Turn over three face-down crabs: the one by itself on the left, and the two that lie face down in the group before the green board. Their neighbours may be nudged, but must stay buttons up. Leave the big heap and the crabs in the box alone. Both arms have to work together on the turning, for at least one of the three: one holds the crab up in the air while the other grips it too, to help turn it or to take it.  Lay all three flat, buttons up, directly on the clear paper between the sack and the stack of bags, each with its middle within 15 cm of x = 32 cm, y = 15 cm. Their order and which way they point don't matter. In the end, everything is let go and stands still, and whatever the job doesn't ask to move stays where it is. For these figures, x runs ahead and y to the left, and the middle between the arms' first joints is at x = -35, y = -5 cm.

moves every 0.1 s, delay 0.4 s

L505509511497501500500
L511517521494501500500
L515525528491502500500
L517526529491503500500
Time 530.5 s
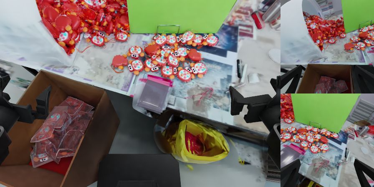C567 R577589297503539592596472508099e638600221 L426587297504535594594530485099e360600228

L513524528491501500500e509492524
L514523528491502499500e510490523
L514521527492502500500
L512521527493501500500
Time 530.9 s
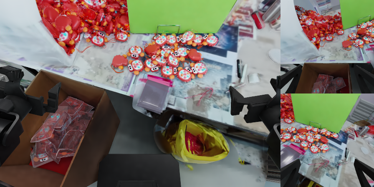C567 R577589297503539592596472508099e638600221 L430595305505543590594529481099e362599236

L514525528492502500500
L514527527491502500500
L513526527491501500500e513496523
L513526527492501500500e513495522
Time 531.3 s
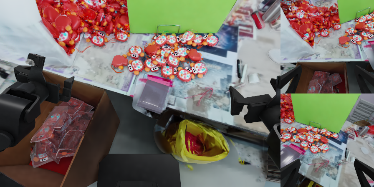C567 R577589297503539592596472508099e638600221 L435604316507553584594525476099e366597245

L512524527493501501500
L512522527493501499500
L513526526492501499500
L512530526491501500500
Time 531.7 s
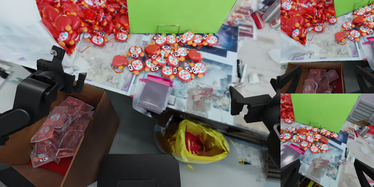C567 R577589297503539592596472508099e638600221 L440615326509564577593522471099e370598254

L513528526492501500500
L512528526492501500500
L512529525492501500500
L511529526492500500500
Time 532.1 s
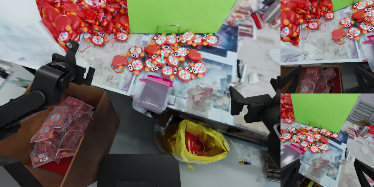C567 R577589297503539592596472508099e638600221 L445623336512570570592518466099e376599262

L512529525492501500500
L512529525493501500500
L511530525492500500500
L511530525492500500500
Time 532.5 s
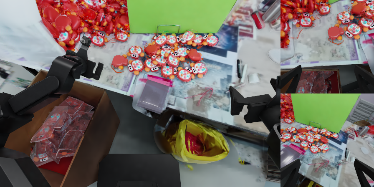C567 R577589297503539592596472508099e638600221 L449632344513576563592515463099e381601269

L511530525493500500500
L510531525492500500500
L510532524492500500500
L510531525493500500500
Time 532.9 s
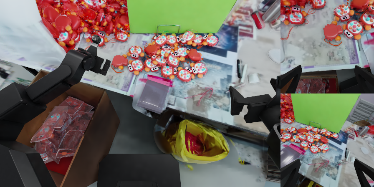C567 R577589297503539592596472508099e638600221 L455643354515583554591510459099e390605278

L511531524493500500500
L509531524492499500500
L509530522493500500500
L507527521494499501500
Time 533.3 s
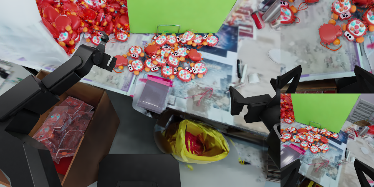C567 R577589297503539592596472508099e638600221 L459654363517588545590505456099e399608285

L505524517494499501500
L504519514496499500500
L503516510497499500500
L501516506
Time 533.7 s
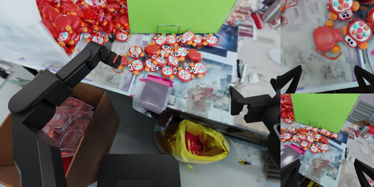C567 R577589297503539592596472508099e638600221 L464664372517592536589501454099e409611291

L502514503
L503513500
L504512500
L505512500
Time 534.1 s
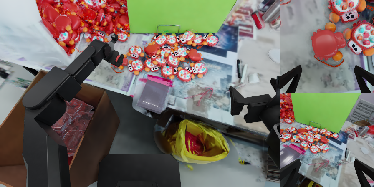C567 R577589297503539592596472508099e638600221 L464669376517593532589499455099e416613294

L506512500
L505511500
L504508500
L503505499
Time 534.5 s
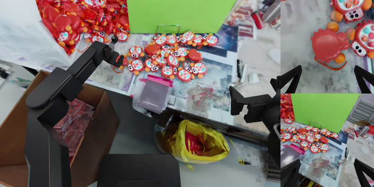C567 R577589297503539592596472508099e638600221 L464672377518593532590499455099e418614294

L504504499
L504504499
L504504499
L504504499
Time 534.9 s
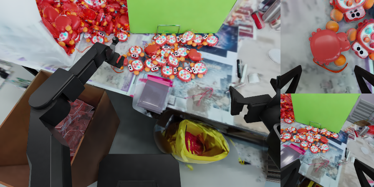C567 R577589297503539592596472508099e638600221 L465674377518593532589498455099e419615295

L503503499
L502502499
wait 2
L502509500
L503517500
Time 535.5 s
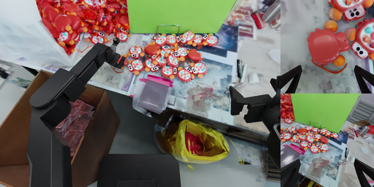C567 R577589297503539592596472508099e638600221 L466675377517593532589499455099e419616295

L502521499
L500516499
L498510502
L499507503
L500508502
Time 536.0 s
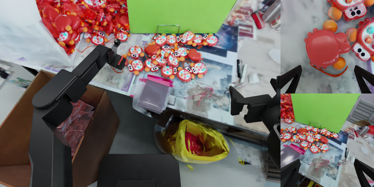C567 R577589297503539592596472508099e638600221 L467681377518593532589499454099e420618295

L499509501
L498508502
L498507502
L499506502
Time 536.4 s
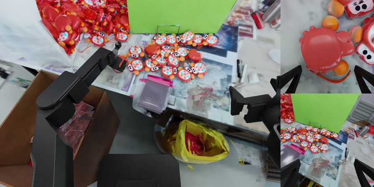C567 R577589297503539592596472508099e638600221 L467684377518593532589499454099e422620295

L499504501
L499501500
L498500500
hold
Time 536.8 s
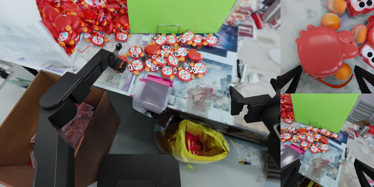C567 R577589297503539592596472508099e638600221 L467687378517593532589499454099e423621296

L498500501
L498500501
L498500501
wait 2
L499499500500500501495
L499499500500500501495
L501499500500501500492
L501499500500500500492
L500499500500500500492
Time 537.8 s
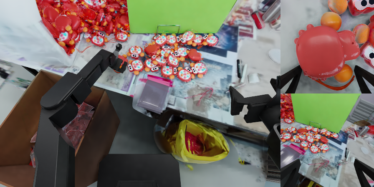C567 R577589297503539592596472508099e638600221 L467687378517593532589499455097e424621296

L501499500500500500492
L500499500500500500492
L501499500500501500495
L501499500500500500495
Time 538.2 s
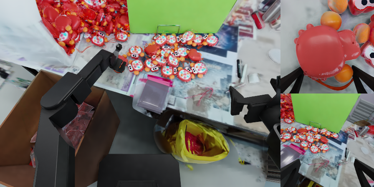C567 R577589297503539592596472508099e638600221 L467687378517593532589499454085e424621296

L500500500500500500506
hold
hold
hold
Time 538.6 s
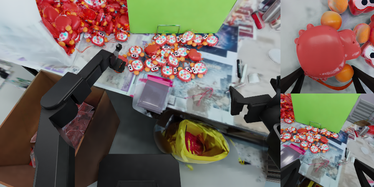C567 R577589297503539592596472508099e638600222 L467687378517593532589499454084e424621296

R489506509504495505500 L500486500
R479512519509490510500 L500471500
R485517511503494506500 L501473502
R485514509503494505500 L503467501503500494500
R477509516509490508500 L501466496502499489500
R482517513503492506500 L498470497502500491500
R482515513504491507500 L501467496504499488500
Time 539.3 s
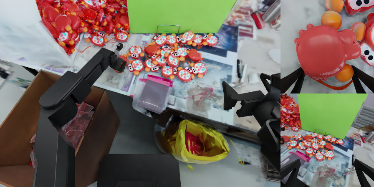C567 R573593302494532594597481513099e638602223 L469682377516594531588500453084e423619295

R478511518508489511500 L510465492504499482500
R487515514502494507500 L506475492503501487500
R486512516503494507500 L504478492502501487500
R480510520508490510500 L509475489502500483500
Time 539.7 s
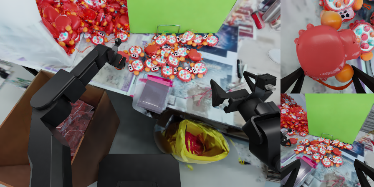C567 R566595307481520596597488522099e637605225 L470674375526591531588491454084e418617294

R487517517501493507500 L503479492503500488500
R489515518502494507500 L502476492502500487500
R482511521507490510500 L507473490502500482500
R489517518501494507500 L503479493502501488500
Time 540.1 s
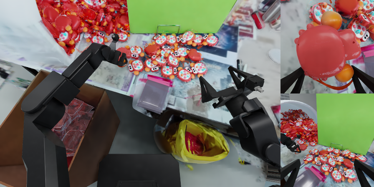C567 R556600313463504593593497537099e637610229 L476663372546582534584472453084e410618291

R489515520501494507500 L502479492501500488500
R482514521506489509500 L506472490502500483500
R490517520501494507500 L502478492502501488500
R490520523500494506500 L501479492501500488500
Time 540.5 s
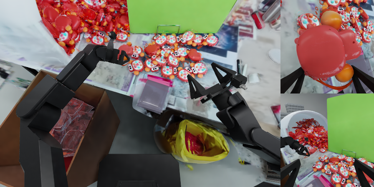C567 R549605319452494588588504548099e635616235 L479655368560572535577459451084e405621288

R482516521505489508500 L505473491501500482500
R490519523501494506500 L501479492502501488500
R487522523500493506500 L500480492501501488500
R483517522505489508500 L504473491501501483500
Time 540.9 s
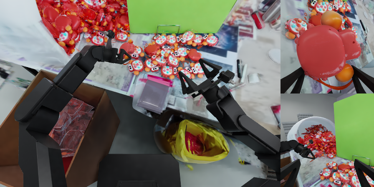C567 R543606324441480578579507561099e632623241 L484647365573559534567445451084e402624286

R490519523501494506500 L501480493502500488500
R487522524500493505500 L501480492501501488500
R484518522504488507500 L504473490500502483500
R490518525501494505500 L500480494501501488500
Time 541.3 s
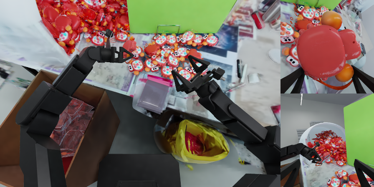C567 R536610330432467566567510574099e627629248 L488639361585542532553432449084e400628284

R487520525501494504500 L503481492501501488500
R484517522504488506500 L508474489501502483500
R489516526501494504500 L505480491501503488500e506522496
R485516526501494504500 L509480490500503488500e511525498
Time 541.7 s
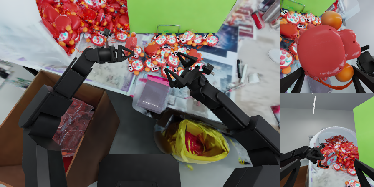C567 R528616338427459555555513583099e620635258 L491632358591528530540424448084e400633283

R484514521505488506500 L513472488500504481500
R489513527502495504500 L509480489501504487500
R484516527501493503500 L507480492501502488500
R484515521504487505500 L508474490501503483500e519528498
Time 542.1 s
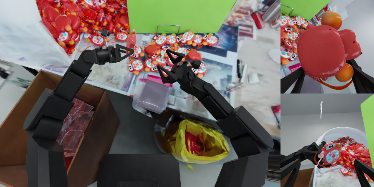C567 R522620341422450537538510592099e609640268 L493626355596511527525418448084e401638281

R490513531500496503500 L508480490501503487500e521529498
R484510524500496502500 L506490494500502493500
R487507515502493502500 L498495498
R488503525501497502500 L492493502
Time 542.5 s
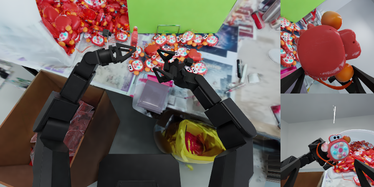C567 R516624348422441520520506598099e597641277 L496618351597492522506415447084e405645281

R485502516501497501500 L493494502e506510497
R490498513 L493495502e508512497
R493498507 L498493499500499496500
R496496503 L504500497
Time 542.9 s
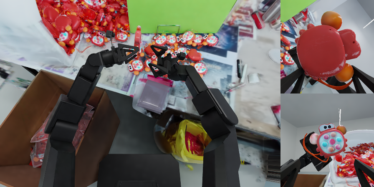C567 R509627353422438510510503599099e583639287 L500617349597487519499415448084e410651281

R495495502 L503501497
R494493501 L502502499
R493492501 Le510510499
R491493500 Le510510499
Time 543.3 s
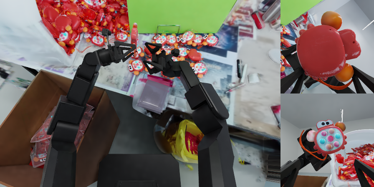C567 R505626356423437510509504599099e576636290 L497615350597485521499416446084e411653280

R492495499 L499496500
R494496499 L497498501
R497497499 L496499502
R497497499 L497500502
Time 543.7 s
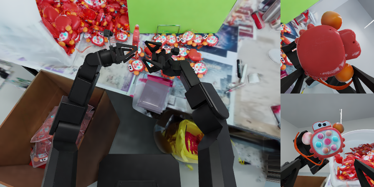C567 R505625357423438511511505599099e576636291 L499616349597486521499415447084e413655280

R497497499 L498500502
R497497499 L499501501
R497498499
R497499499
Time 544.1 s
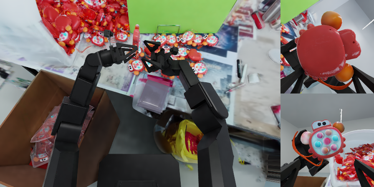C567 R504625357423438511511505599099e575635291 L498615349597486521499415447084e414656280

hold
hold
hold
R490493501
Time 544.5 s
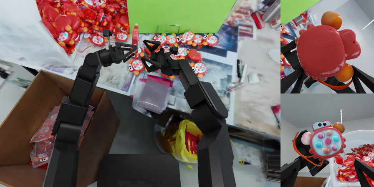C567 R503624357423437511510504599099e575635291 L498615349597486521499415447084e414656280

R481487502500499499500
R475483501500497498500
R476483503
R489492504
R499500503
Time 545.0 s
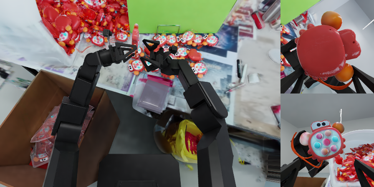C567 R500622358422438511510505599099e573634292 L498615349597486521499415447084e414656280

R503502503
R503502503
R503502503
R503502503
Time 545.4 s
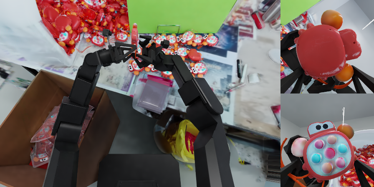C567 R493617358421439508507504600099e569632294 L498615349597485521499416446084e414656280

R502502502
R502501501
R502501501
hold
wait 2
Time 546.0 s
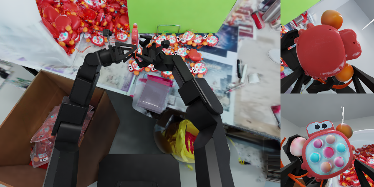C567 R493617358421439509508505600099e569632294 L498615349597485521499415447084e414656280

hold
R500500500500500500495
R500500500500500500495
R500500500500500500492
R500500500500500500492
R500500500500500500492
R500499499500500500492
R499499499500500500495
R499500499500499500495
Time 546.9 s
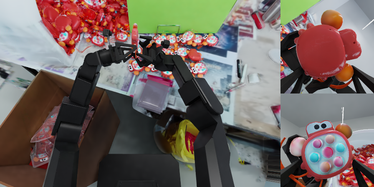C567 R494617359421439510509505600089e569632294 L498615349597486521499415447084e414656280

R499500498500499500506
hold
hold
hold
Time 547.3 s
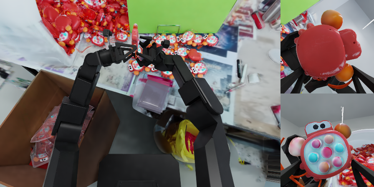C567 R494617359421439510509505600088e569632294 L498615349597486521499415447084e414656280

L499500500500500500517
L499500500500500500517
L499500500500500500511
hold
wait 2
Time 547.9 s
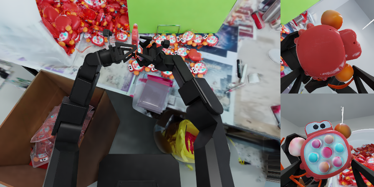C567 R494617359421439510508505600088e569632294 L498615349597486521499415447098e414656280

R501508500498501496500 L485502497
R502515499497503492500 L470503495501500500500
R507518497497503492500 L460504495
R504519497496503491500 L456496503504495500500
R495516498496504489500 L460487505507494499500e488502491
R491512494496502490500 L465484506507494499500e493502494
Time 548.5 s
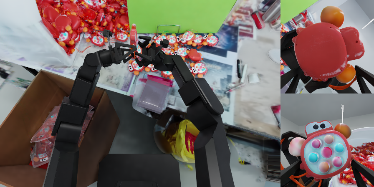C567 R492619358418444512510506599088e571632293 L496616348597486519498415447099e412656278

R491512493496502490500 L464484509507493498500
R493515496496503489500 L463487510507493499500
R494513495496502490500 L460487513507492499500
R494513496496503490500 L459486513507491500500
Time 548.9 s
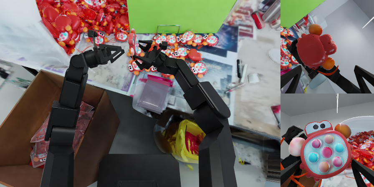C567 R492625359412458520517511598088e578634290 L481613349596483523500420440099e406657274

R493514496496503489500 L461483512507491500500
R493514495496503490500 L461480511508492500500
R492516496495504487500 L473487508504495500500
R490519495494504485500 L486494506501497500500
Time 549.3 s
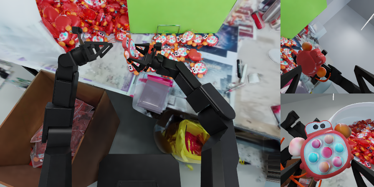C567 R489630359408472527524513596088e581634289 L471609351594479528503425434099e403657273

R489519494495504485500 L494498502
R488516494495504485500 L495498502
R488514495495504484500 L495497501
R488513496495504484500 L495497501
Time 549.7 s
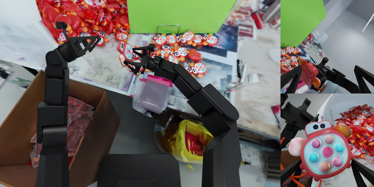C567 R485639358407497536535516592088e583633288 L461605354591476533508431428099e400654273

R486514496495504485500 L495497501
R485516495495504485500 L496497501
R481516493495503485500 L497498501
R480516493495503485500
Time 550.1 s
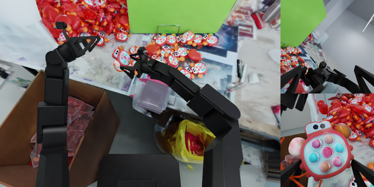C567 R482649358413523543547515587088e583631289 L461605355591476533508431428099e400654273

R483516496495505485500
R484518497495505484500
R483518496496504484500
R484518499496504484500
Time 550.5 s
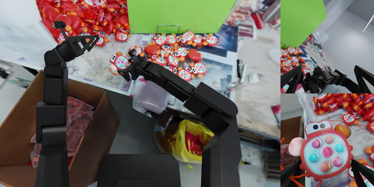C567 R478657357423545546556513582088e579629291 L460604355591476534509431428099e400654273

R485520500495505484500
R489522505495507483500
R493524505497505488500
R496523506500503494500
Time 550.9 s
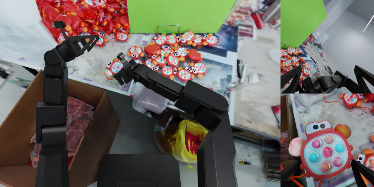C567 R471667354441568544564506577088e567625295 L460604355591476534509431428099e400654273

R502523506500503497500
R504520506499503497500
R505518505
R500513504
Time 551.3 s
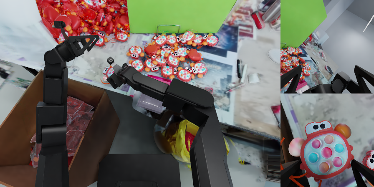C567 R466676353455578543568499574088e556624297 L460604355591476534509431428099e400654273

R500514502
R500513501
R501511502
R500510502
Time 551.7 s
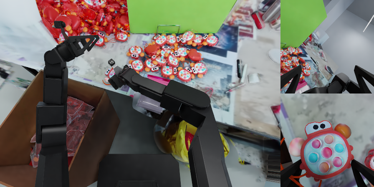C567 R468682355458580543570498572088e554626297 L460604355591476534509431428099e400654273

R500511502
R500511502
R501508502
R501504502
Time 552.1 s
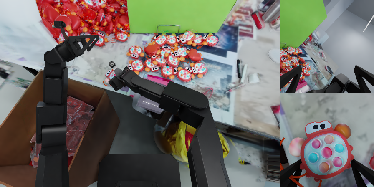C567 R468685355458580543570498571088e554628297 L460604355591476534509431428099e400654273

R501502502
R500502502
R500502502
R500503502
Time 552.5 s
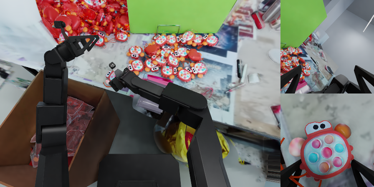C567 R468687355458580543570498572088e553629297 L460604355591476534509431428099e400654273

R500502501
hold
hold
hold
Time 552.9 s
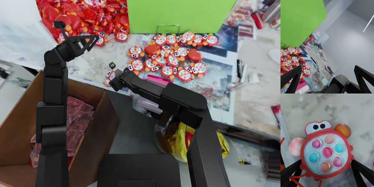C567 R468688355459580544570497571088e553629297 L460604355591476534509431428099e400654273

R500500500500500500514
R500500500500500500512
R500500500500500500508
hold
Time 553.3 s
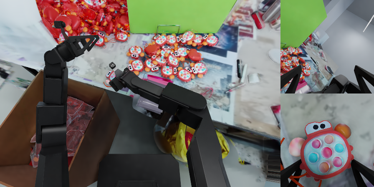C567 R468688355459580544570497571088e553630297 L460604355591476534509431428099e400654273

hold
hold
R505479495
R511457490
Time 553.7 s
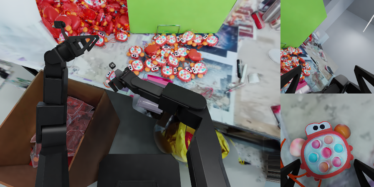C567 R468688355459580544570497571098e554628297 L460604355591476534509431428099e400654273

R520447500502501501500
R533448518503506501500
R536466523502508500500
R533477523502507500500
R529481521501507500500
R519485515501505500500
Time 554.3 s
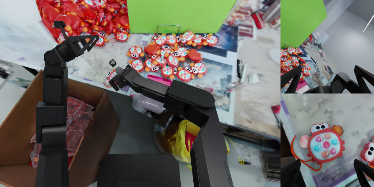C567 R475675355463581546573495569098e559623297 L460604355591476534509431428099e400654273

R523484519501506500500
R529484522501508500500
R536481527502510500500
R527484520502507500500
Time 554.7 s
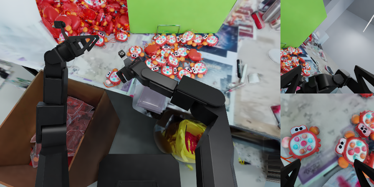C567 R485669362468581549577492563098e565619297 L460604355591476534509431428099e400654273

R525486519502506500500
R527486521502507500500
R535483526502509499500
R528485520502507500500
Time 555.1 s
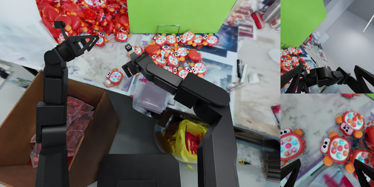C567 R494666369474581553582490556098e567616296 L460604355591476534509431428099e400654273

R528486520502507500500
R529487522502507500500
R536484527503509499500
R527485520502507500500
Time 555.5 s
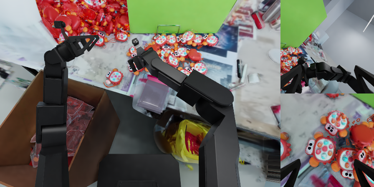C567 R502664374479580555586488550098e569615296 L460604355591476534509431428099e400654273

R526487518502506500500
R525489518503506500500
R528488519503507500500
R524488516502506501500
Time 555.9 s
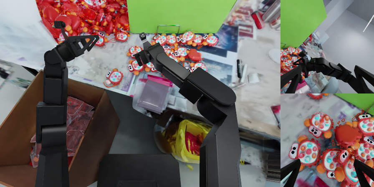C567 R512662382485580558590486542098e570613296 L460604355591476534509431428099e400654273

R520488514502505501500
R513489510502503501500
R507494507
R504498506
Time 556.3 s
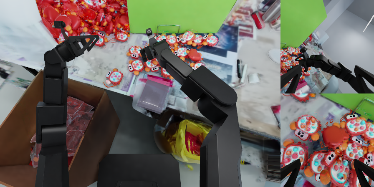C567 R519661387490579561592484536098e570612296 L460604355591476534509431428099e400654273

R505501506
R504502505
R500504503
R498506502
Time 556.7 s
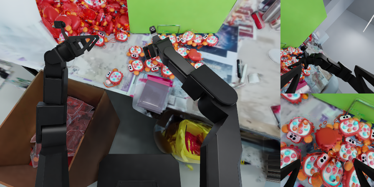C567 R522661389491578562592483534098e570612296 L460604355591476534509431428099e400654273

R499506503
R501503502
hold
hold
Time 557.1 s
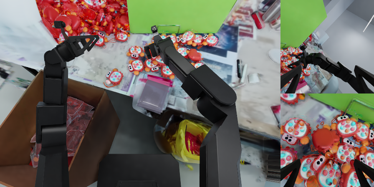C567 R524662391491578563593483534098e569612296 L460604355591476534509431428099e400654273

hold
hold
hold
hold
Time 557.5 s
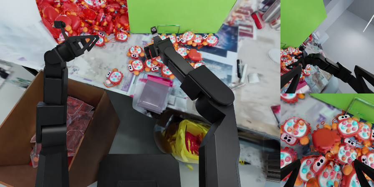C567 R524664392491578562593483533098e568613296 L460604355591476534509431428099e400654273

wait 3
R498512509
R496524517501501501500
R498521512499503501500
R499520509
R501516513501502501500
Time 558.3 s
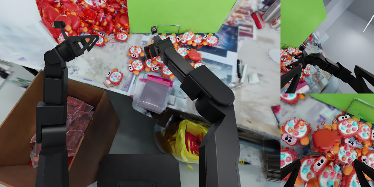C567 R523664393490577563592484534098e566614297 L460604355591476534509431428099e400654273

R507515513501504500500
R503518505
R504515503
R505512502
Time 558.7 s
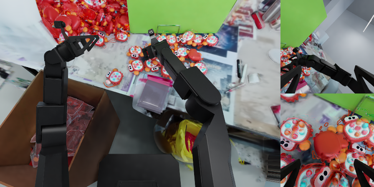C567 R522672398490576564593485533098e557617298 L460604355591476534509431428099e400654273

R504508501
R501506500
R499506501
R499508500
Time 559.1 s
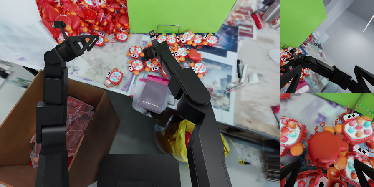C567 R523678400490576564594485532098e551619298 L460604355591476534509431428099e400654273

R499509500
R501509500
R502505500
R501503500
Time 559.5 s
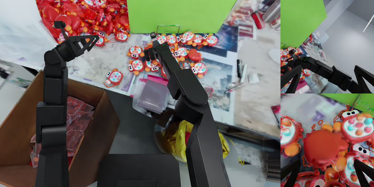C567 R523680400490576564594485532098e549620298 L460604355591476534509431428099e400654273

hold
hold
hold
hold
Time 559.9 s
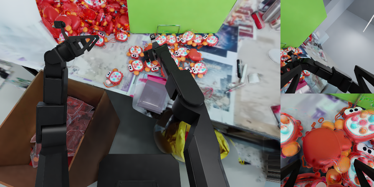C567 R523682400490576564594485532098e547621298 L460604355591476534509431428099e400654273

R499500499
R499501499
R498501499
hold
R502501500
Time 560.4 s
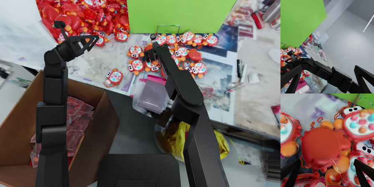C567 R524682400491576564594485531098e546621298 L460604355591476534509431428099e400654273

R502501500
R503501500
hold
hold
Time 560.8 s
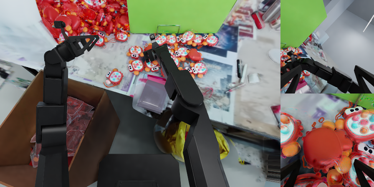C567 R523683400490576564594485532098e546621298 L460604355591476534509431428099e400654273

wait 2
R500500500500500499495
R499500500500500499495
R500500500500500500492
R501500500500500500492
R500500500500500500492
R499500500500500500492
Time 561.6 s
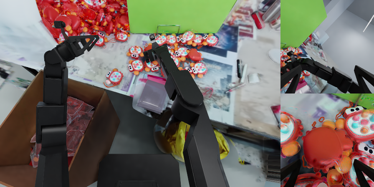C567 R523683400491577564593485532094e546621298 L460604355591476534509431428099e400654273

R500500500500500500492
R500500500500500500492
R500500500500500500495
R501500500500500500495
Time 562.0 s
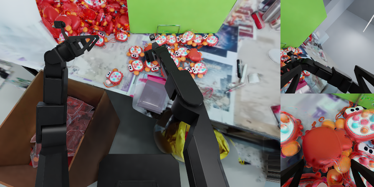C567 R523683400491577564593485532083e546621298 L460604355591476534509431428099e400654273

R500499500500500500506
hold
hold
hold
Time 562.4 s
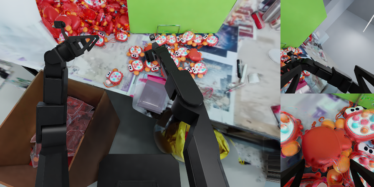C567 R523683400491577564593485532081e547621298 L460604355591476534509431428099e400654273

R499485500 L501503502502499499500
R499471500 L502505504503499499500
R499459501501499502500 L504510507502499499500
R498449503503499504500 L506511508503499498500
R494463503503498504500 L508508505
R487471495503497510500 L508509506501501498500
R485474488503497517500 L507510506503500498500
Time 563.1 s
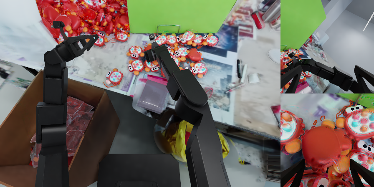C567 R524678399493578562593484532081e552619298 L458605356590475535511435425099e400654273

R483470484505494520500 L508512509502499498500
R486473484504496520500 L509512508502500497500
R480474482503495520500 L508512507502500497500
R477472483504494520500 L508512509502499498500
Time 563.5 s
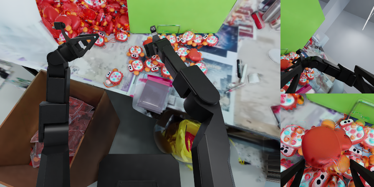C567 R519665397481574565594494534081e562616297 L459606357590471534511440421099e402655274

R479472483503494520500 L509512508503499498500
R485473484502495519500 L508512508502499497500
R488473485502495519500 L509511508502500497500
R486473484502494520500 L508511507503500498500
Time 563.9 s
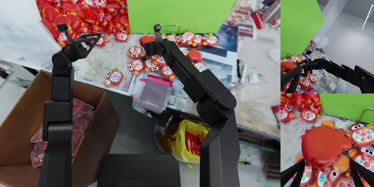C567 R513657391459562566590518540081e575620294 L461609360588468534511444418099e406656275

R486474485501494520500 L508512509502499498500
R487475485501494519500 L508508508503499497500
R488474486501494519500 L508506507503499497500
R489474485500494519500 L509508508503499498500
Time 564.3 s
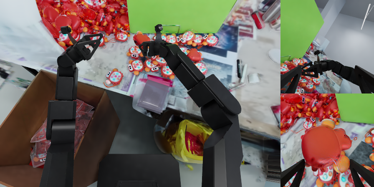C567 R506648384439548563579540547081e581626291 L462613362587464533512449415099e409657276

R490475486500494518500 L509508507503499498500
R489476485500493518500 L509508509502499497500
R489476486499493518500 L510507508503500497500
R488477486499492518500 L511508509503499497500
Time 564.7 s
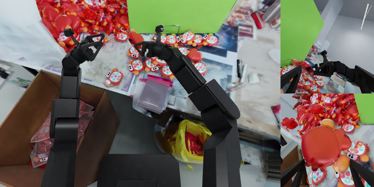C567 R499640377423530556561559553081e583632289 L463616364586460533513455412099e412657278

R485478486499492517500 L513504509
R485481488498493515500 L514501507
R490485491498494512500 L513498504
R495488495499496509500 L514495503
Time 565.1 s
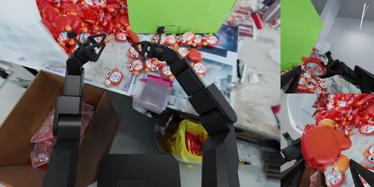C567 R496633371412510547539571558081e583637287 L464618367584456533515461409099e415656280

R497489497500497507500 L515496504
R498491499499498507500 L516496503
R498492500499498506500 L516497503
R498493499499498506500 L515498502
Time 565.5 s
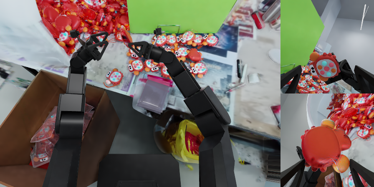C567 R490628366408496538521577560081e580641287 L467618369583456533515460410099e418655282

R498492500499499506500 L515497502
R498492499499499506500 L515497502
R499493500499499504500 L513498501
R501495502 L511500500
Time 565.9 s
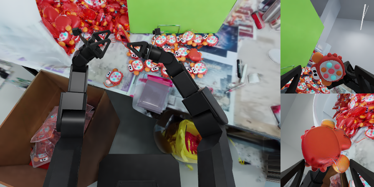C567 R488626364406491534514579560081e579643287 L469616370583455533515460409099e419653284

R502495503e496505499 L509502500
R503494503e496505499 L509502500
R501495503 L509502500
R501497502 L509502500
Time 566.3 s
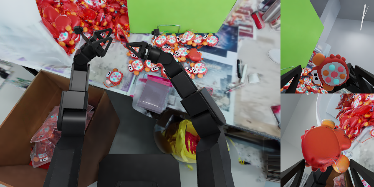C567 R487625363406488532510580560081e578644287 L471615370583455533515460409099e420653284

R502497502 L508501499
R501497501 L504500500
R500498501
hold
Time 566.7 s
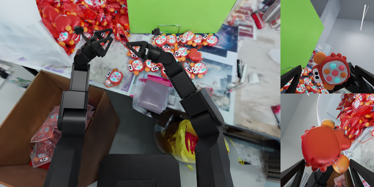C567 R487624363406487532509580560081e577645287 L472615370583455533514460409099e421653285

hold
hold
hold
hold
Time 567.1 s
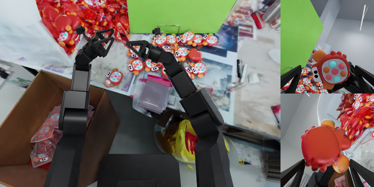C567 R487623364407486533509580560081e577645287 L473615370583455533514460409099e422652285

L511493503
L520488506501500501500
L527483507
L527485508
L514495505
L504502502
L497506502
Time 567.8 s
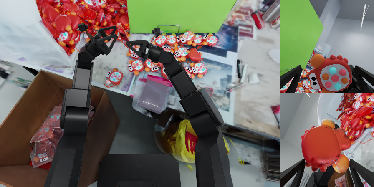C567 R487623364407486533509580560081e577645287 L479610372583455532514461409099e425650287

L497506502
L496506502
L496505502
L497504501
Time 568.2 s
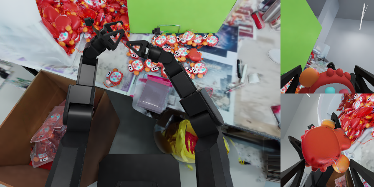C567 R487623364407486533509580560081e577645287 L484608373583455531513462409099e428648289

L499503501
L498501501
L498501501
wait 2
L499499500501501500495
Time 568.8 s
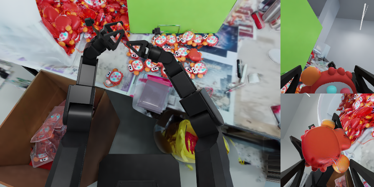C567 R488623364407486533509580560081e577645287 L484609374583455532514461409099e428648289

L499500500501501500495
L498500502499500500492
L500497500500500500492
L499497499501500500492
L499498499501500500492
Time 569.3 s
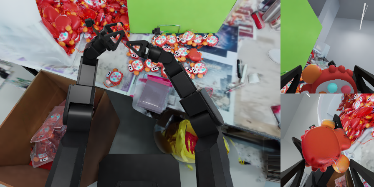C567 R488623364407486533509580559081e577645287 L483610374584455532513461409095e428648289

L499498499501500500492
L499499500500500500495
L499499500500500500495
L499498499501500499506
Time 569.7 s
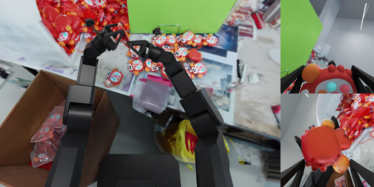C567 R488624364407486533509580559081e577645287 L484610374584456532513460409087e428648289

hold
hold
hold
R500500499500500500519
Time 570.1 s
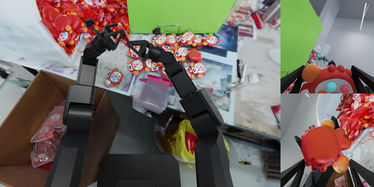C567 R488624364407486533509580559081e577645287 L484610374584456532513460409087e428648289

R500500499500500500519
R500500499500500500512
hold
hold
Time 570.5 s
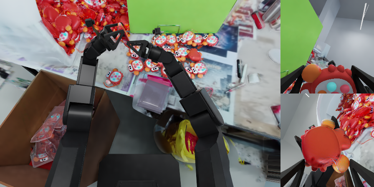C567 R488624364407486533509580559084e577645287 L484610374584456532513460409087e428648289

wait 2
R514503496 L492507499497500504500
R528505492 L484514498495499508500
R539507492499501499500 L478517495496498510500
R542509501498505494500 L482522495494499511500
R537508504498506491500 L489522496493500512500
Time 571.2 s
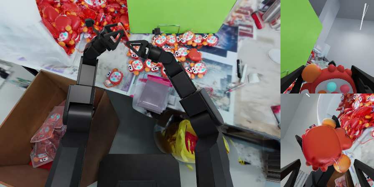C567 R488624363406486532508580559098e579646285 L483610374584457532513459410087e426648288

R530505503498504491500e519496491 L494516497494500511500
R530507505498505490500e518495492 L491516497494499512500
R533505508497506490500 L489520497493499513500
R532508507497506490500 L490519497494499512500
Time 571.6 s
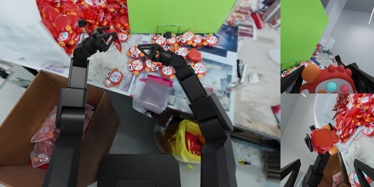C567 R503628362407493537516581556098e588647281 L474616374589473537522454414087e418649286

R533506509498506489500 L491520498494499512500
R530507507498505488500 L492522498493499513500
R527507507498505489500 L491520499493499512500
R530509508497506489500 L489519499494499512500
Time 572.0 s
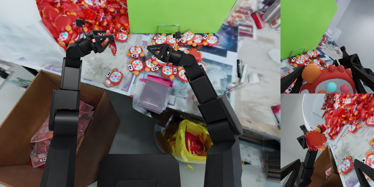C567 R516632365411508544531581549098e596644277 L468620374591490541531450419087e412648283

R531511508497506488500 L489521499493499513500
R530509508497505489500 L490516499494499512500
R533510509497506489500 L489513499494498512500
R535513511496507488500 L489515499493498514500
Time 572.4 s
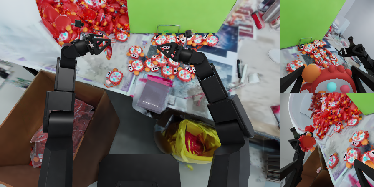C567 R527636368417523550547578543098e602640275 L464629374590510543541448425087e408646282

R534513510496506489500 L490515499495499513500
R535513511496507489500 L490515500495499512500
R537514511495507488500 L488518500493498513500
R534513510496506489500 L488518500493497512500
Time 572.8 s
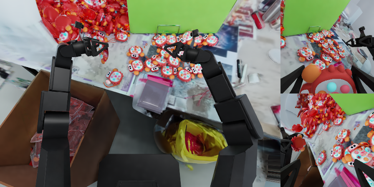C567 R538641370425537554561571536098e606635273 L458636374585530543552448432087e404644281

R537512511496507489500 L487518500493497512500
R539515511495507488500 L487519500493498513500
R537513510496507489500 L489516500494498511500
R538514510496508489500 L487517501493497511500e494484501
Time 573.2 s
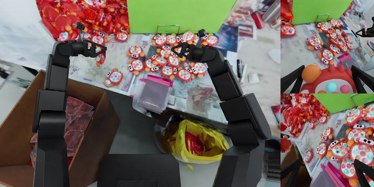C567 R550646373435550557573563528098e608631273 L454641374578546542562452438087e402640281

R539515510495508488500 L484522501492497513500e493482501
R536513509496507490500 L483521500493497513500
R537513509496507490500 L484520501493497513500
R539516509495507488500 L486523500492497513500
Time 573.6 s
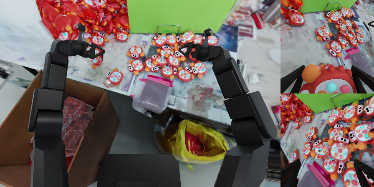C567 R562651376448562559584552518098e609627273 L450647374568562539571457444087e400637281

R538514509495507489500 L487520501493497511500
R536513509496507490500 L488520500493498512500e501486504
R535515510496507489500 L487522500493497513500e503484506
R530515509495506489500 L485520500493497513500
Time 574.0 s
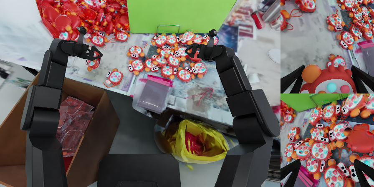C567 R576658379464573558592539508098e609624274 L443655374554576535580465451087e399631282

R515518509497504494500 L480524500492496514500
R502521510 L479528500491495517500
R499517506 L482530500490495518500
R501512501 L490530501490496517500e523487515
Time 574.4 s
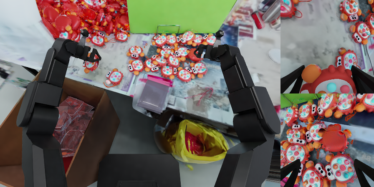C567 R588663381478579557596527499098e607621276 L439661374542586530586474455087e400627284

R505505499 L498531501492498512500e523491514
R505503499 L499530500495499508500
R504503499 L499529499496499505500
R503502500 L501523498497500504500
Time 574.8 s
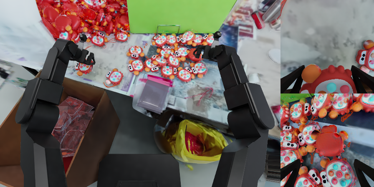C567 R589668384481580556597525498098e603621280 L427672374516597521594492466087e403623286

R502501500 L505522498497500502500
R502500500 L507522498
L506522497
L506520497
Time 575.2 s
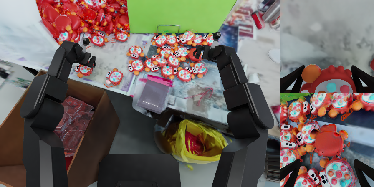C567 R589669384482581556597524497098e603621280 L424679375508598518595498469087e408622289

L506518497
L507516497
L508517497
L507517497
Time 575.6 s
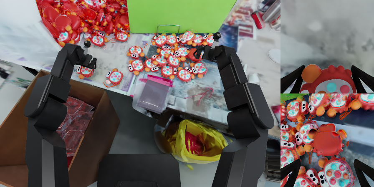C567 R590669384482581556597524497098e603621280 L424683375508598518595498469087e409623290

L507515497e507500503
L507512497e506499503
L504508497499502503500
L506504499
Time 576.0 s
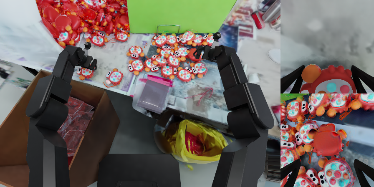C567 R590669384482581556597524497098e603621280 L424686375508598518595498469087e410624290

L505505498
L505506498
L503503499
L503502500
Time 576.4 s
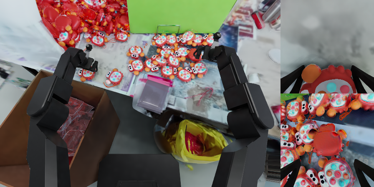C567 R590669384482581556597524497098e603621280 L425688375508598517595497468087e411624291

L504502500
L504502500
L503502500
hold
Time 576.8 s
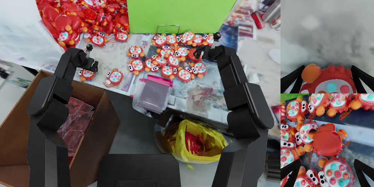C567 R590669384482581556597524497098e603621280 L425689375507598517595499468087e411624291

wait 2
R498512509501500502500 L501501499499500500515
R497524518503500503500 L501501499499500500515
R498524514500503503500 L500501500500499500510
R499519506499503502500 L495486498
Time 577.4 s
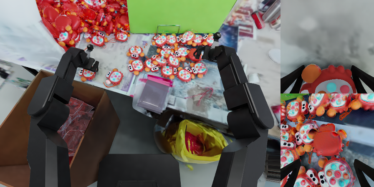C567 R590669384482581556597524497098e602621280 L426689375507598517595499468087e412624291

R501515502 L495473496
R504518500 L495465499
R502515499 L492472502
R496513499 L494473503503499498500
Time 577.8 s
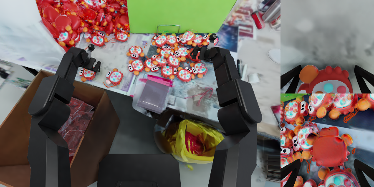C567 R586675390479578559596526500098e595623285 L427688374506599515595499468099e412623291

R494510500 L496476500
R497511499 L493475500e490483497
R498511498 L492475502e492481498
R498510498 L486479502501500503500
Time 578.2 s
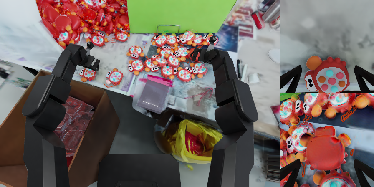C567 R588679390480578559596527497098e593624286 L427681373506599515594500467099e408621290

R498508499 L491486500
R498508499 L492488499
R497507499 L492486500
R497507499 L492484500
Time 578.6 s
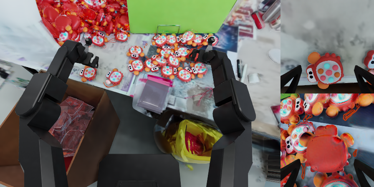C567 R588681390480578559596527497098e592625286 L428674373508598516594498466099e407617289

R497507499 L491485500
R497507499 L492489500e494487497
R498506499 L492492501e495488498
R498505499 L488492501501499503500
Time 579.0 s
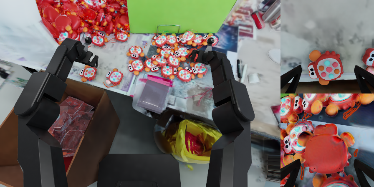C567 R588682390480578559596527497098e591625287 L428673373507599515594498466099e407616289

R499505499 L490493501
R498505499 L491494500
R498504499 L493494501
R499502499 L497495501
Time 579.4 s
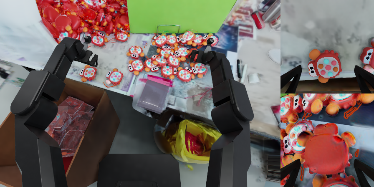C567 R587683390480578559596527497098e590625287 L428671373508599515594498466099e406613289

L500497500
hold
hold
hold
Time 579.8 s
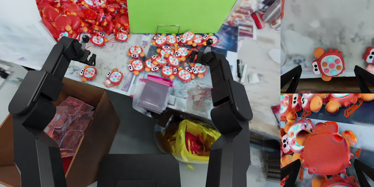C567 R587684390480578559596527497098e590626287 L425670373507599516594499467099e405613289

hold
hold
hold
hold
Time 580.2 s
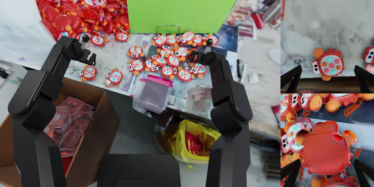C567 R587684390480578559596527497098e590626287 L426670373507598516594499467099e405613289

R500500500500500500495
R500500500500500500495
R500500500500500500492
R500500500500500500492
R500500500500500500492
R500500500500500500492
R499500500500500500495
R500500500500500500506
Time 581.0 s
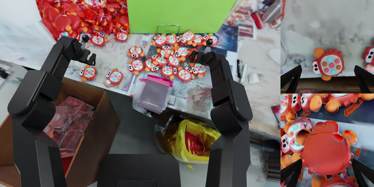C567 R587684390480578559596527497091e590626287 L426670373507598516594499467099e405613289

hold
hold
hold
hold
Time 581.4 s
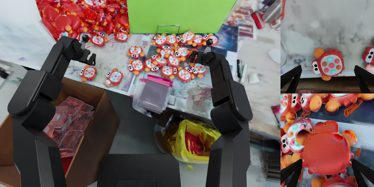C567 R587684390480579559596527497091e590626287 L426670373507599516594499467099e405613289

R501486500 L508493500504499492500
R501471500 L518486500507499484500
R496458501502498501500 L520483498508500482500
R495450503504498502500 L522487497507500483500
R493461505505498503500 L517496496504501490500
R480470501506494506500 L515495497503501490500e492502495
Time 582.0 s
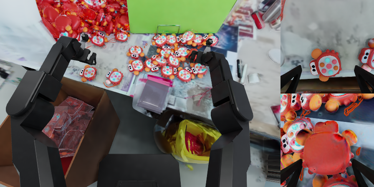C567 R586683389481580556596526496091e592625286 L429666373517596521594490468099e402613287

R471475495506491510500 L517490498505500486500e491503493
R474476494507492510500 L509493497504500492500
R476479493506492510500 L512492497504500489500
R470478492507491511500 L519491498505500485500
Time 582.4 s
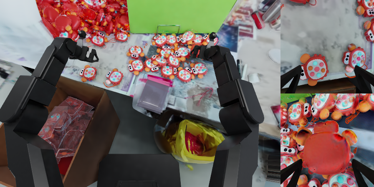C567 R583671389477578558596529500091e597622283 L437660373537588529590472467099e396615283

R475478495507493509500 L516493497504500488500
R474478494507492509500 L513492497504500489500
R472475493507491511500 L516488498505500486500
R477478493506493510500 L513491498504500488500
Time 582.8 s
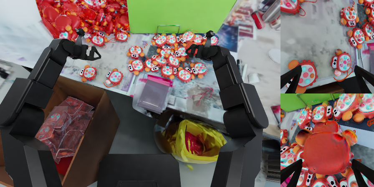C567 R572664386460569560590541514091e601625280 L442655373550579535585461465099e393616281

R477479494507493510500 L514493497503501488500
R473477492508492511500 L516489498504500485500
R478480494506494509500 L512491499504500488500
R475479493506493510500 L512492497504501488500
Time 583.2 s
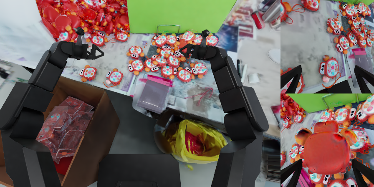C567 R561658383445559559582550527091e603628278 L447651372562567540578450463099e391620279

R471476493508492512500 L515488498504500485500
R475480494507493509500 L513492498503500489500
R470481493506493510500 L515491498503501488500
R466476492508491513500 L519487498505502484500
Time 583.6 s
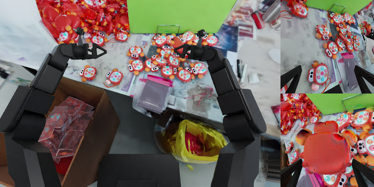C567 R552652380432546557572557539091e603631277 L453646372574552543567438459099e391624278

R471480493507492510500 L516492498504501488500
R472482494506494510500 L521494498502502488500
R471478493507493512500 L527487497504503484500
R475481493506494510500 L523490498503502487500
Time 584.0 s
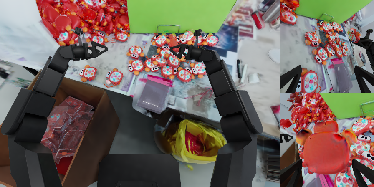C567 R542646377421531552559561553091e601634278 L456640371582535546555430455099e390629277

R472481494507493511500 L522493497503503487500
R471479492508492513500 L522488498504503484500e517526504
R476484497505495511500 L520492500502502487500e518526504
R476486496505495510500 L521493500503502486500
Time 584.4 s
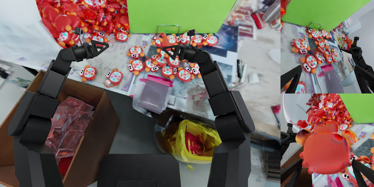C567 R531641374413518547547563562091e597637279 L462636371586519547543424452099e392634277

R476482495507494513500 L518490500504502485500
R480484497505496511500 L514494502501501487500
R476487497504496510500 L517495501501501487500
R475484494507494512500 L518491500503502484500e528527504
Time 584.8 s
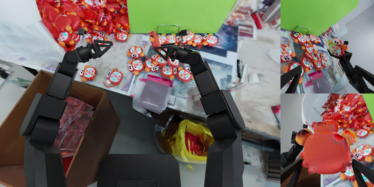C567 R519636370407501537530561573091e591640282 L469630369590499543526421444099e397641278

R480486498504496511500 L516495501502502487500e528527504
R479488499503496510500 L519495504501502488500
R484486498505496510500 L517495504501501490500
R486488502503498509500 L515494506500500491500
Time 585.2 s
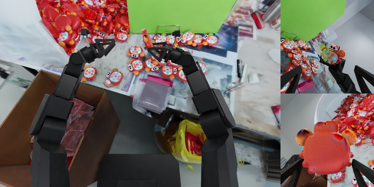C567 R509630367405484527514556582091e584643285 L474624369589480541510421440099e403646279

R486487500503498508500 L516494504501501492500e526513505
R494487501502499506500 L510498503500501494500e521514502
R502489505501501503500 L509499505498500495500
R505489505 L508505506
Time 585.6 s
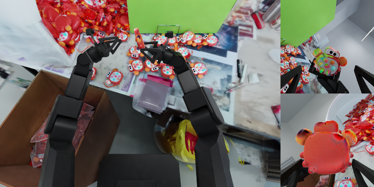C567 R500629364406473520503553585091e575644288 L480621369587468538499422437099e411651281

R504489504 L508503506
R504489503 L511501505
R504489503 L512499504
R503492503 L512497504e516504504
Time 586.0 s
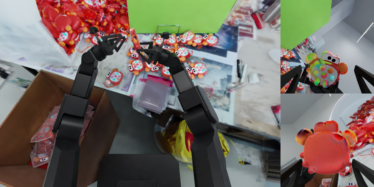C567 R497628364406470518500552585091e572645289 L483619370586464537495423436099e416653282

R502496502 L512499504e516504504
L509497503499500497500
L505502503
L502501502
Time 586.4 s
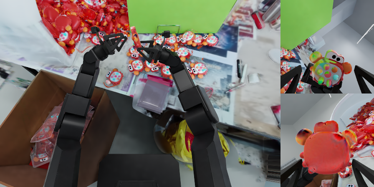C567 R498625364407469518500551586091e572644289 L486619371586465538496423437099e418653283

L502501502
L503501502
L503501502
L503500501
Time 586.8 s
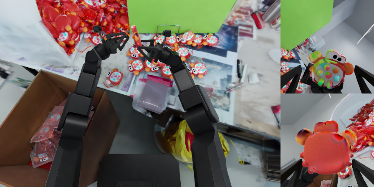C567 R498625365407468519500551586091e572644289 L487618372585464537495422437099e420654284

L503499500
hold
hold
hold
hold
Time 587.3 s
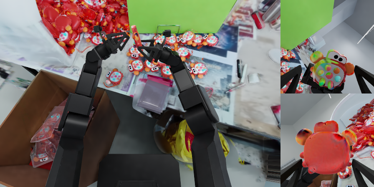C567 R498625365407468519500551586091e572644289 L488618372585464538495422438099e421654284

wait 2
L507497504
L513494507501499499500
L516492508500498499500
L510497504
L506499502
L505500504
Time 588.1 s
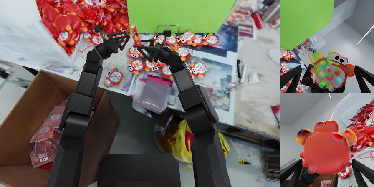C567 R498625365407468519500551586091e572644289 L489618373585464538495422437099e422653285

L507498504500499500500
L509498504
L509500503
L508500504
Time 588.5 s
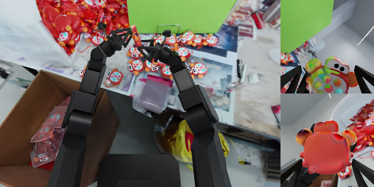C567 R498625365407468519500551586091e572644289 L493615375584462540495422437099e426652287

L507500503500499501500
L506501501
L505503499
L503503499
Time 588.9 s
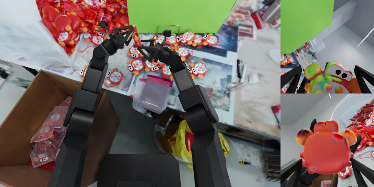C567 R498625365407468519500551586091e572644289 L495614377583462541495422437099e428651288

L503503499
L504503499
L502502499
hold
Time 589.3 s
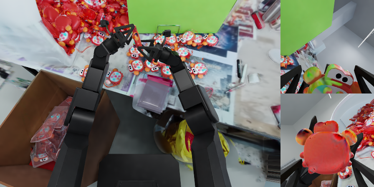C567 R498625365407468519500551586091e572644289 L496613377582461542496422437099e428650288

hold
hold
L500500500500500500495
L500500500500500500495
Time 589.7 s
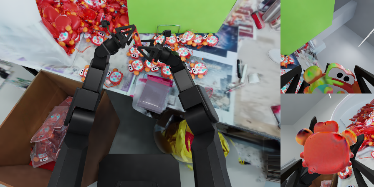C567 R498625365407468519500551586091e572644289 L497614377583462541496422437099e428650288

L499500500500500500492
L499500500500500500492
L499500500500500500492
L499500500500500500492
L499501501500500500492
L499501501500500500495
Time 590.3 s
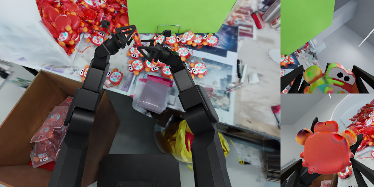C567 R498625365407468519500551586090e572644289 L497614377583462541496422437088e428650288

L499500501500500500506
hold
hold
hold
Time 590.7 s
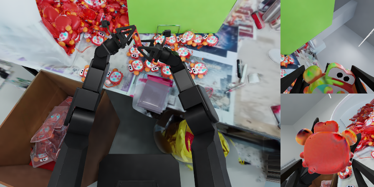C567 R498625365407468519500551586090e572644289 L497614377583462541496422437087e428650288

hold
R499500499500500500514
R499499499500500500509
R500500500500500500506
L501498499
L501498499
L501498498
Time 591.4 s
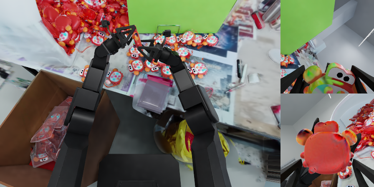C567 R498625365407468519500551586097e572644289 L496615377583463541496422437087e428650288

R514505497 L490507498498498505500
R528510494 L480515497496496510500
R528510495 L477513496499496509500
R534510497 L477518501498494511500
R534504493 L485521503495493514500
R527501493 L491512498498496510500
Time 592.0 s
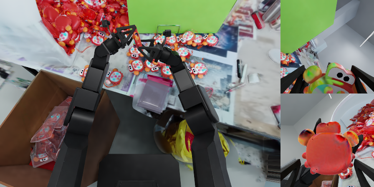C567 R501624363407467517498550586098e574644288 L495615377585469543502421439087e426650288

R530500493 L486511500498496511500
R532497491 L484519503495494514500
R527498492 L486514502497496511500
R516501497e507509492 L484512502498496512500
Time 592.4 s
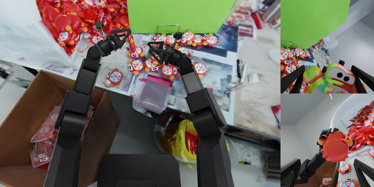C567 R513626362407467518500550586098e581646285 L488621378584484552518419444087e418649285

R503504497e497512495 L483517504495494517500
R497504497 L480517504495494518500
R495504498 L477514504496494518500
R498504499 L479516505495495518500
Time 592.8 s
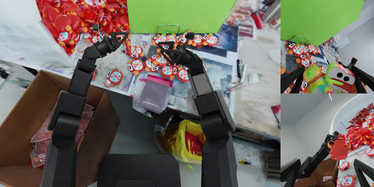C567 R524623360407468519501550586098e587646282 L483630380581502558536420452087e412647284

R499504499 L480517505495495518500
R499504499 L479519506494495518500
R499503499e495508498 L478521505494495518500
R499502499e494509498 L476522507494495519500
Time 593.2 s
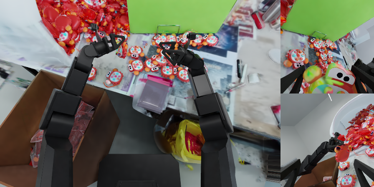C567 R523623360408467519500551586098e587648281 L476638382573528563560429463087e408642284

R499498500 L475524507492495519500
L473524509492494518500
L474524508492495518500
L475526508492495518500
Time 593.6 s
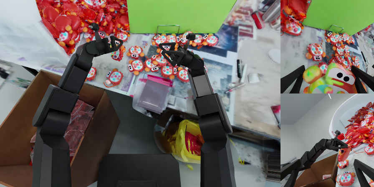C567 R523625359407467519500551586098e587649280 L470647384559551563578444472087e407635286

L477526508492495518500
L483526507491497517500
L487526507490498517500
Re495506499 L483526507490496517500
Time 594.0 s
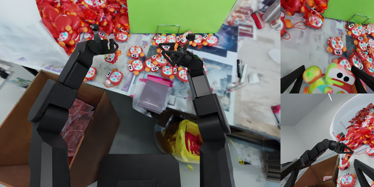C567 R522625359407467519499551586098e586650280 L459656387538571560592465483087e409628289

Re495507499 L480526507491496517500
L485529505493497513500
R501502499 L490529504496497507500
R501502499 L494527501497498505500
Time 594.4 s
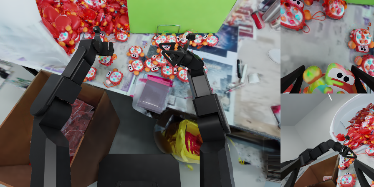C567 R523625359407469519500551586098e586651280 L452667389516585550599487490087e415623292

L495521499497499504500
L498520498
L500519499
L501519498
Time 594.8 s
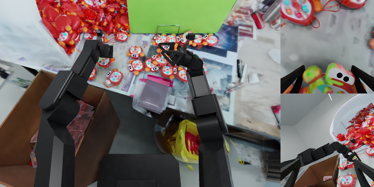C567 R522624359407467518499551586098e585652280 L448675391504589546600499493087e423622295

L501517497
Re496505499 L501515498
Re496505499 L501514498
R499498500 L502514498
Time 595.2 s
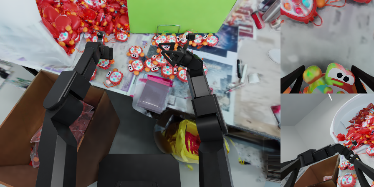C567 R522624359407467519499551586098e585652280 L447679392503589545600500493087e425622296

R497500499 L502515497
R498500500 L502512498
L502509498
L502506498
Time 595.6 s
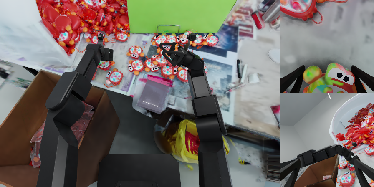C567 R523625359407468519500551586098e584653280 L447683392503589545600500494087e427624296

L502505498
L503505498
L502506498
L503505498
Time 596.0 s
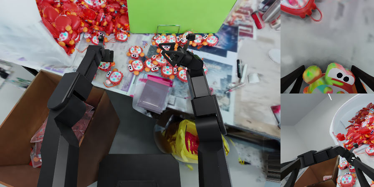C567 R522625359407468519499551586098e584653280 L447685391503590544600500494087e427625296

L502504499
L502504499
L502503499
hold
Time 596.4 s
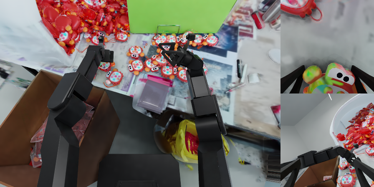C567 R523624359407467519499551586098e584653280 L447685391502590544600501493087e428625296

hold
hold
L499500500500499500514
L499500500500499500514
L499500500500500500510
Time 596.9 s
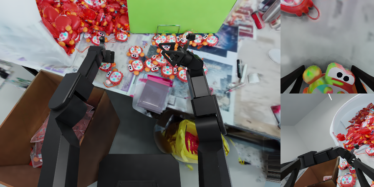C567 R523624359407467519499551586098e584653280 L448686391502590544600501493087e428625296

hold
hold
hold
L499476495
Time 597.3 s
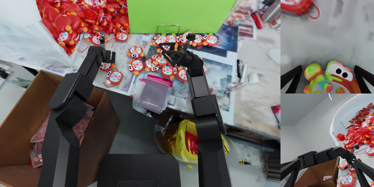C567 R523624359407467519499551586098e584653280 L447686391502590544600501493099e427625296

L499453489
L501436490503503499500
L498428492505502499500
L501451497505502499500
L503479500503503499500
L500497500
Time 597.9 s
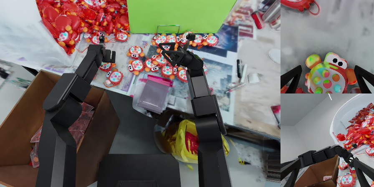C567 R523624359407467519499551586098e584653280 L448679387501592540600501495099e423624295

L497499500
L497499500
L496499500
L498499500
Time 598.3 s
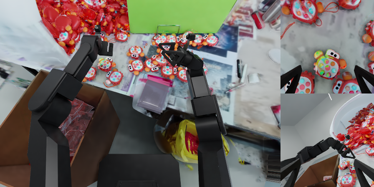C567 R523624359407467519499551586098e584653280 L448663386502590544600501493099e416618293

L497499500
L497499500
L497500500
L497500500
L497500500
hold
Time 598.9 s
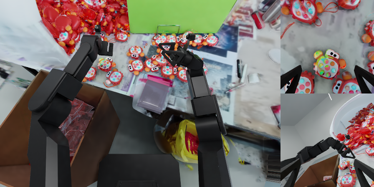C567 R523624359407467519499551586098e584653280 L448663386502590544600501493099e416618293

hold
hold
hold
hold
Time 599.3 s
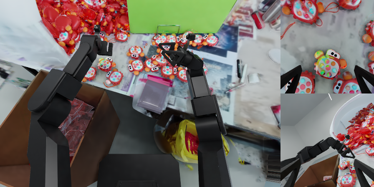C567 R523624359407467519499551586098e584653280 L448663386502590544600501493099e415618293

hold
hold
hold
hold
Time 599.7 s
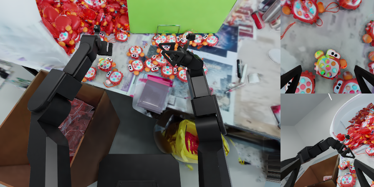C567 R523624359407467519499551586098e584653280 L448663386502590544600501493099e415618293

hold
hold
hold
hold
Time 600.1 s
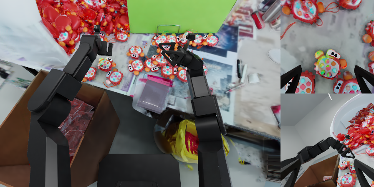C567 R523624359407467519499551586098e584653280 L448663386502590544600501493099e415618293

hold
hold
hold
hold
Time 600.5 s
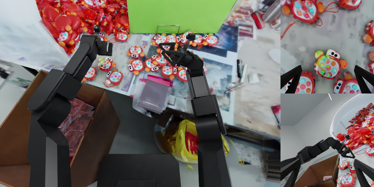C567 R523624359407467519499551586098e584653280 L448663386502590544600501493099e415618293

done
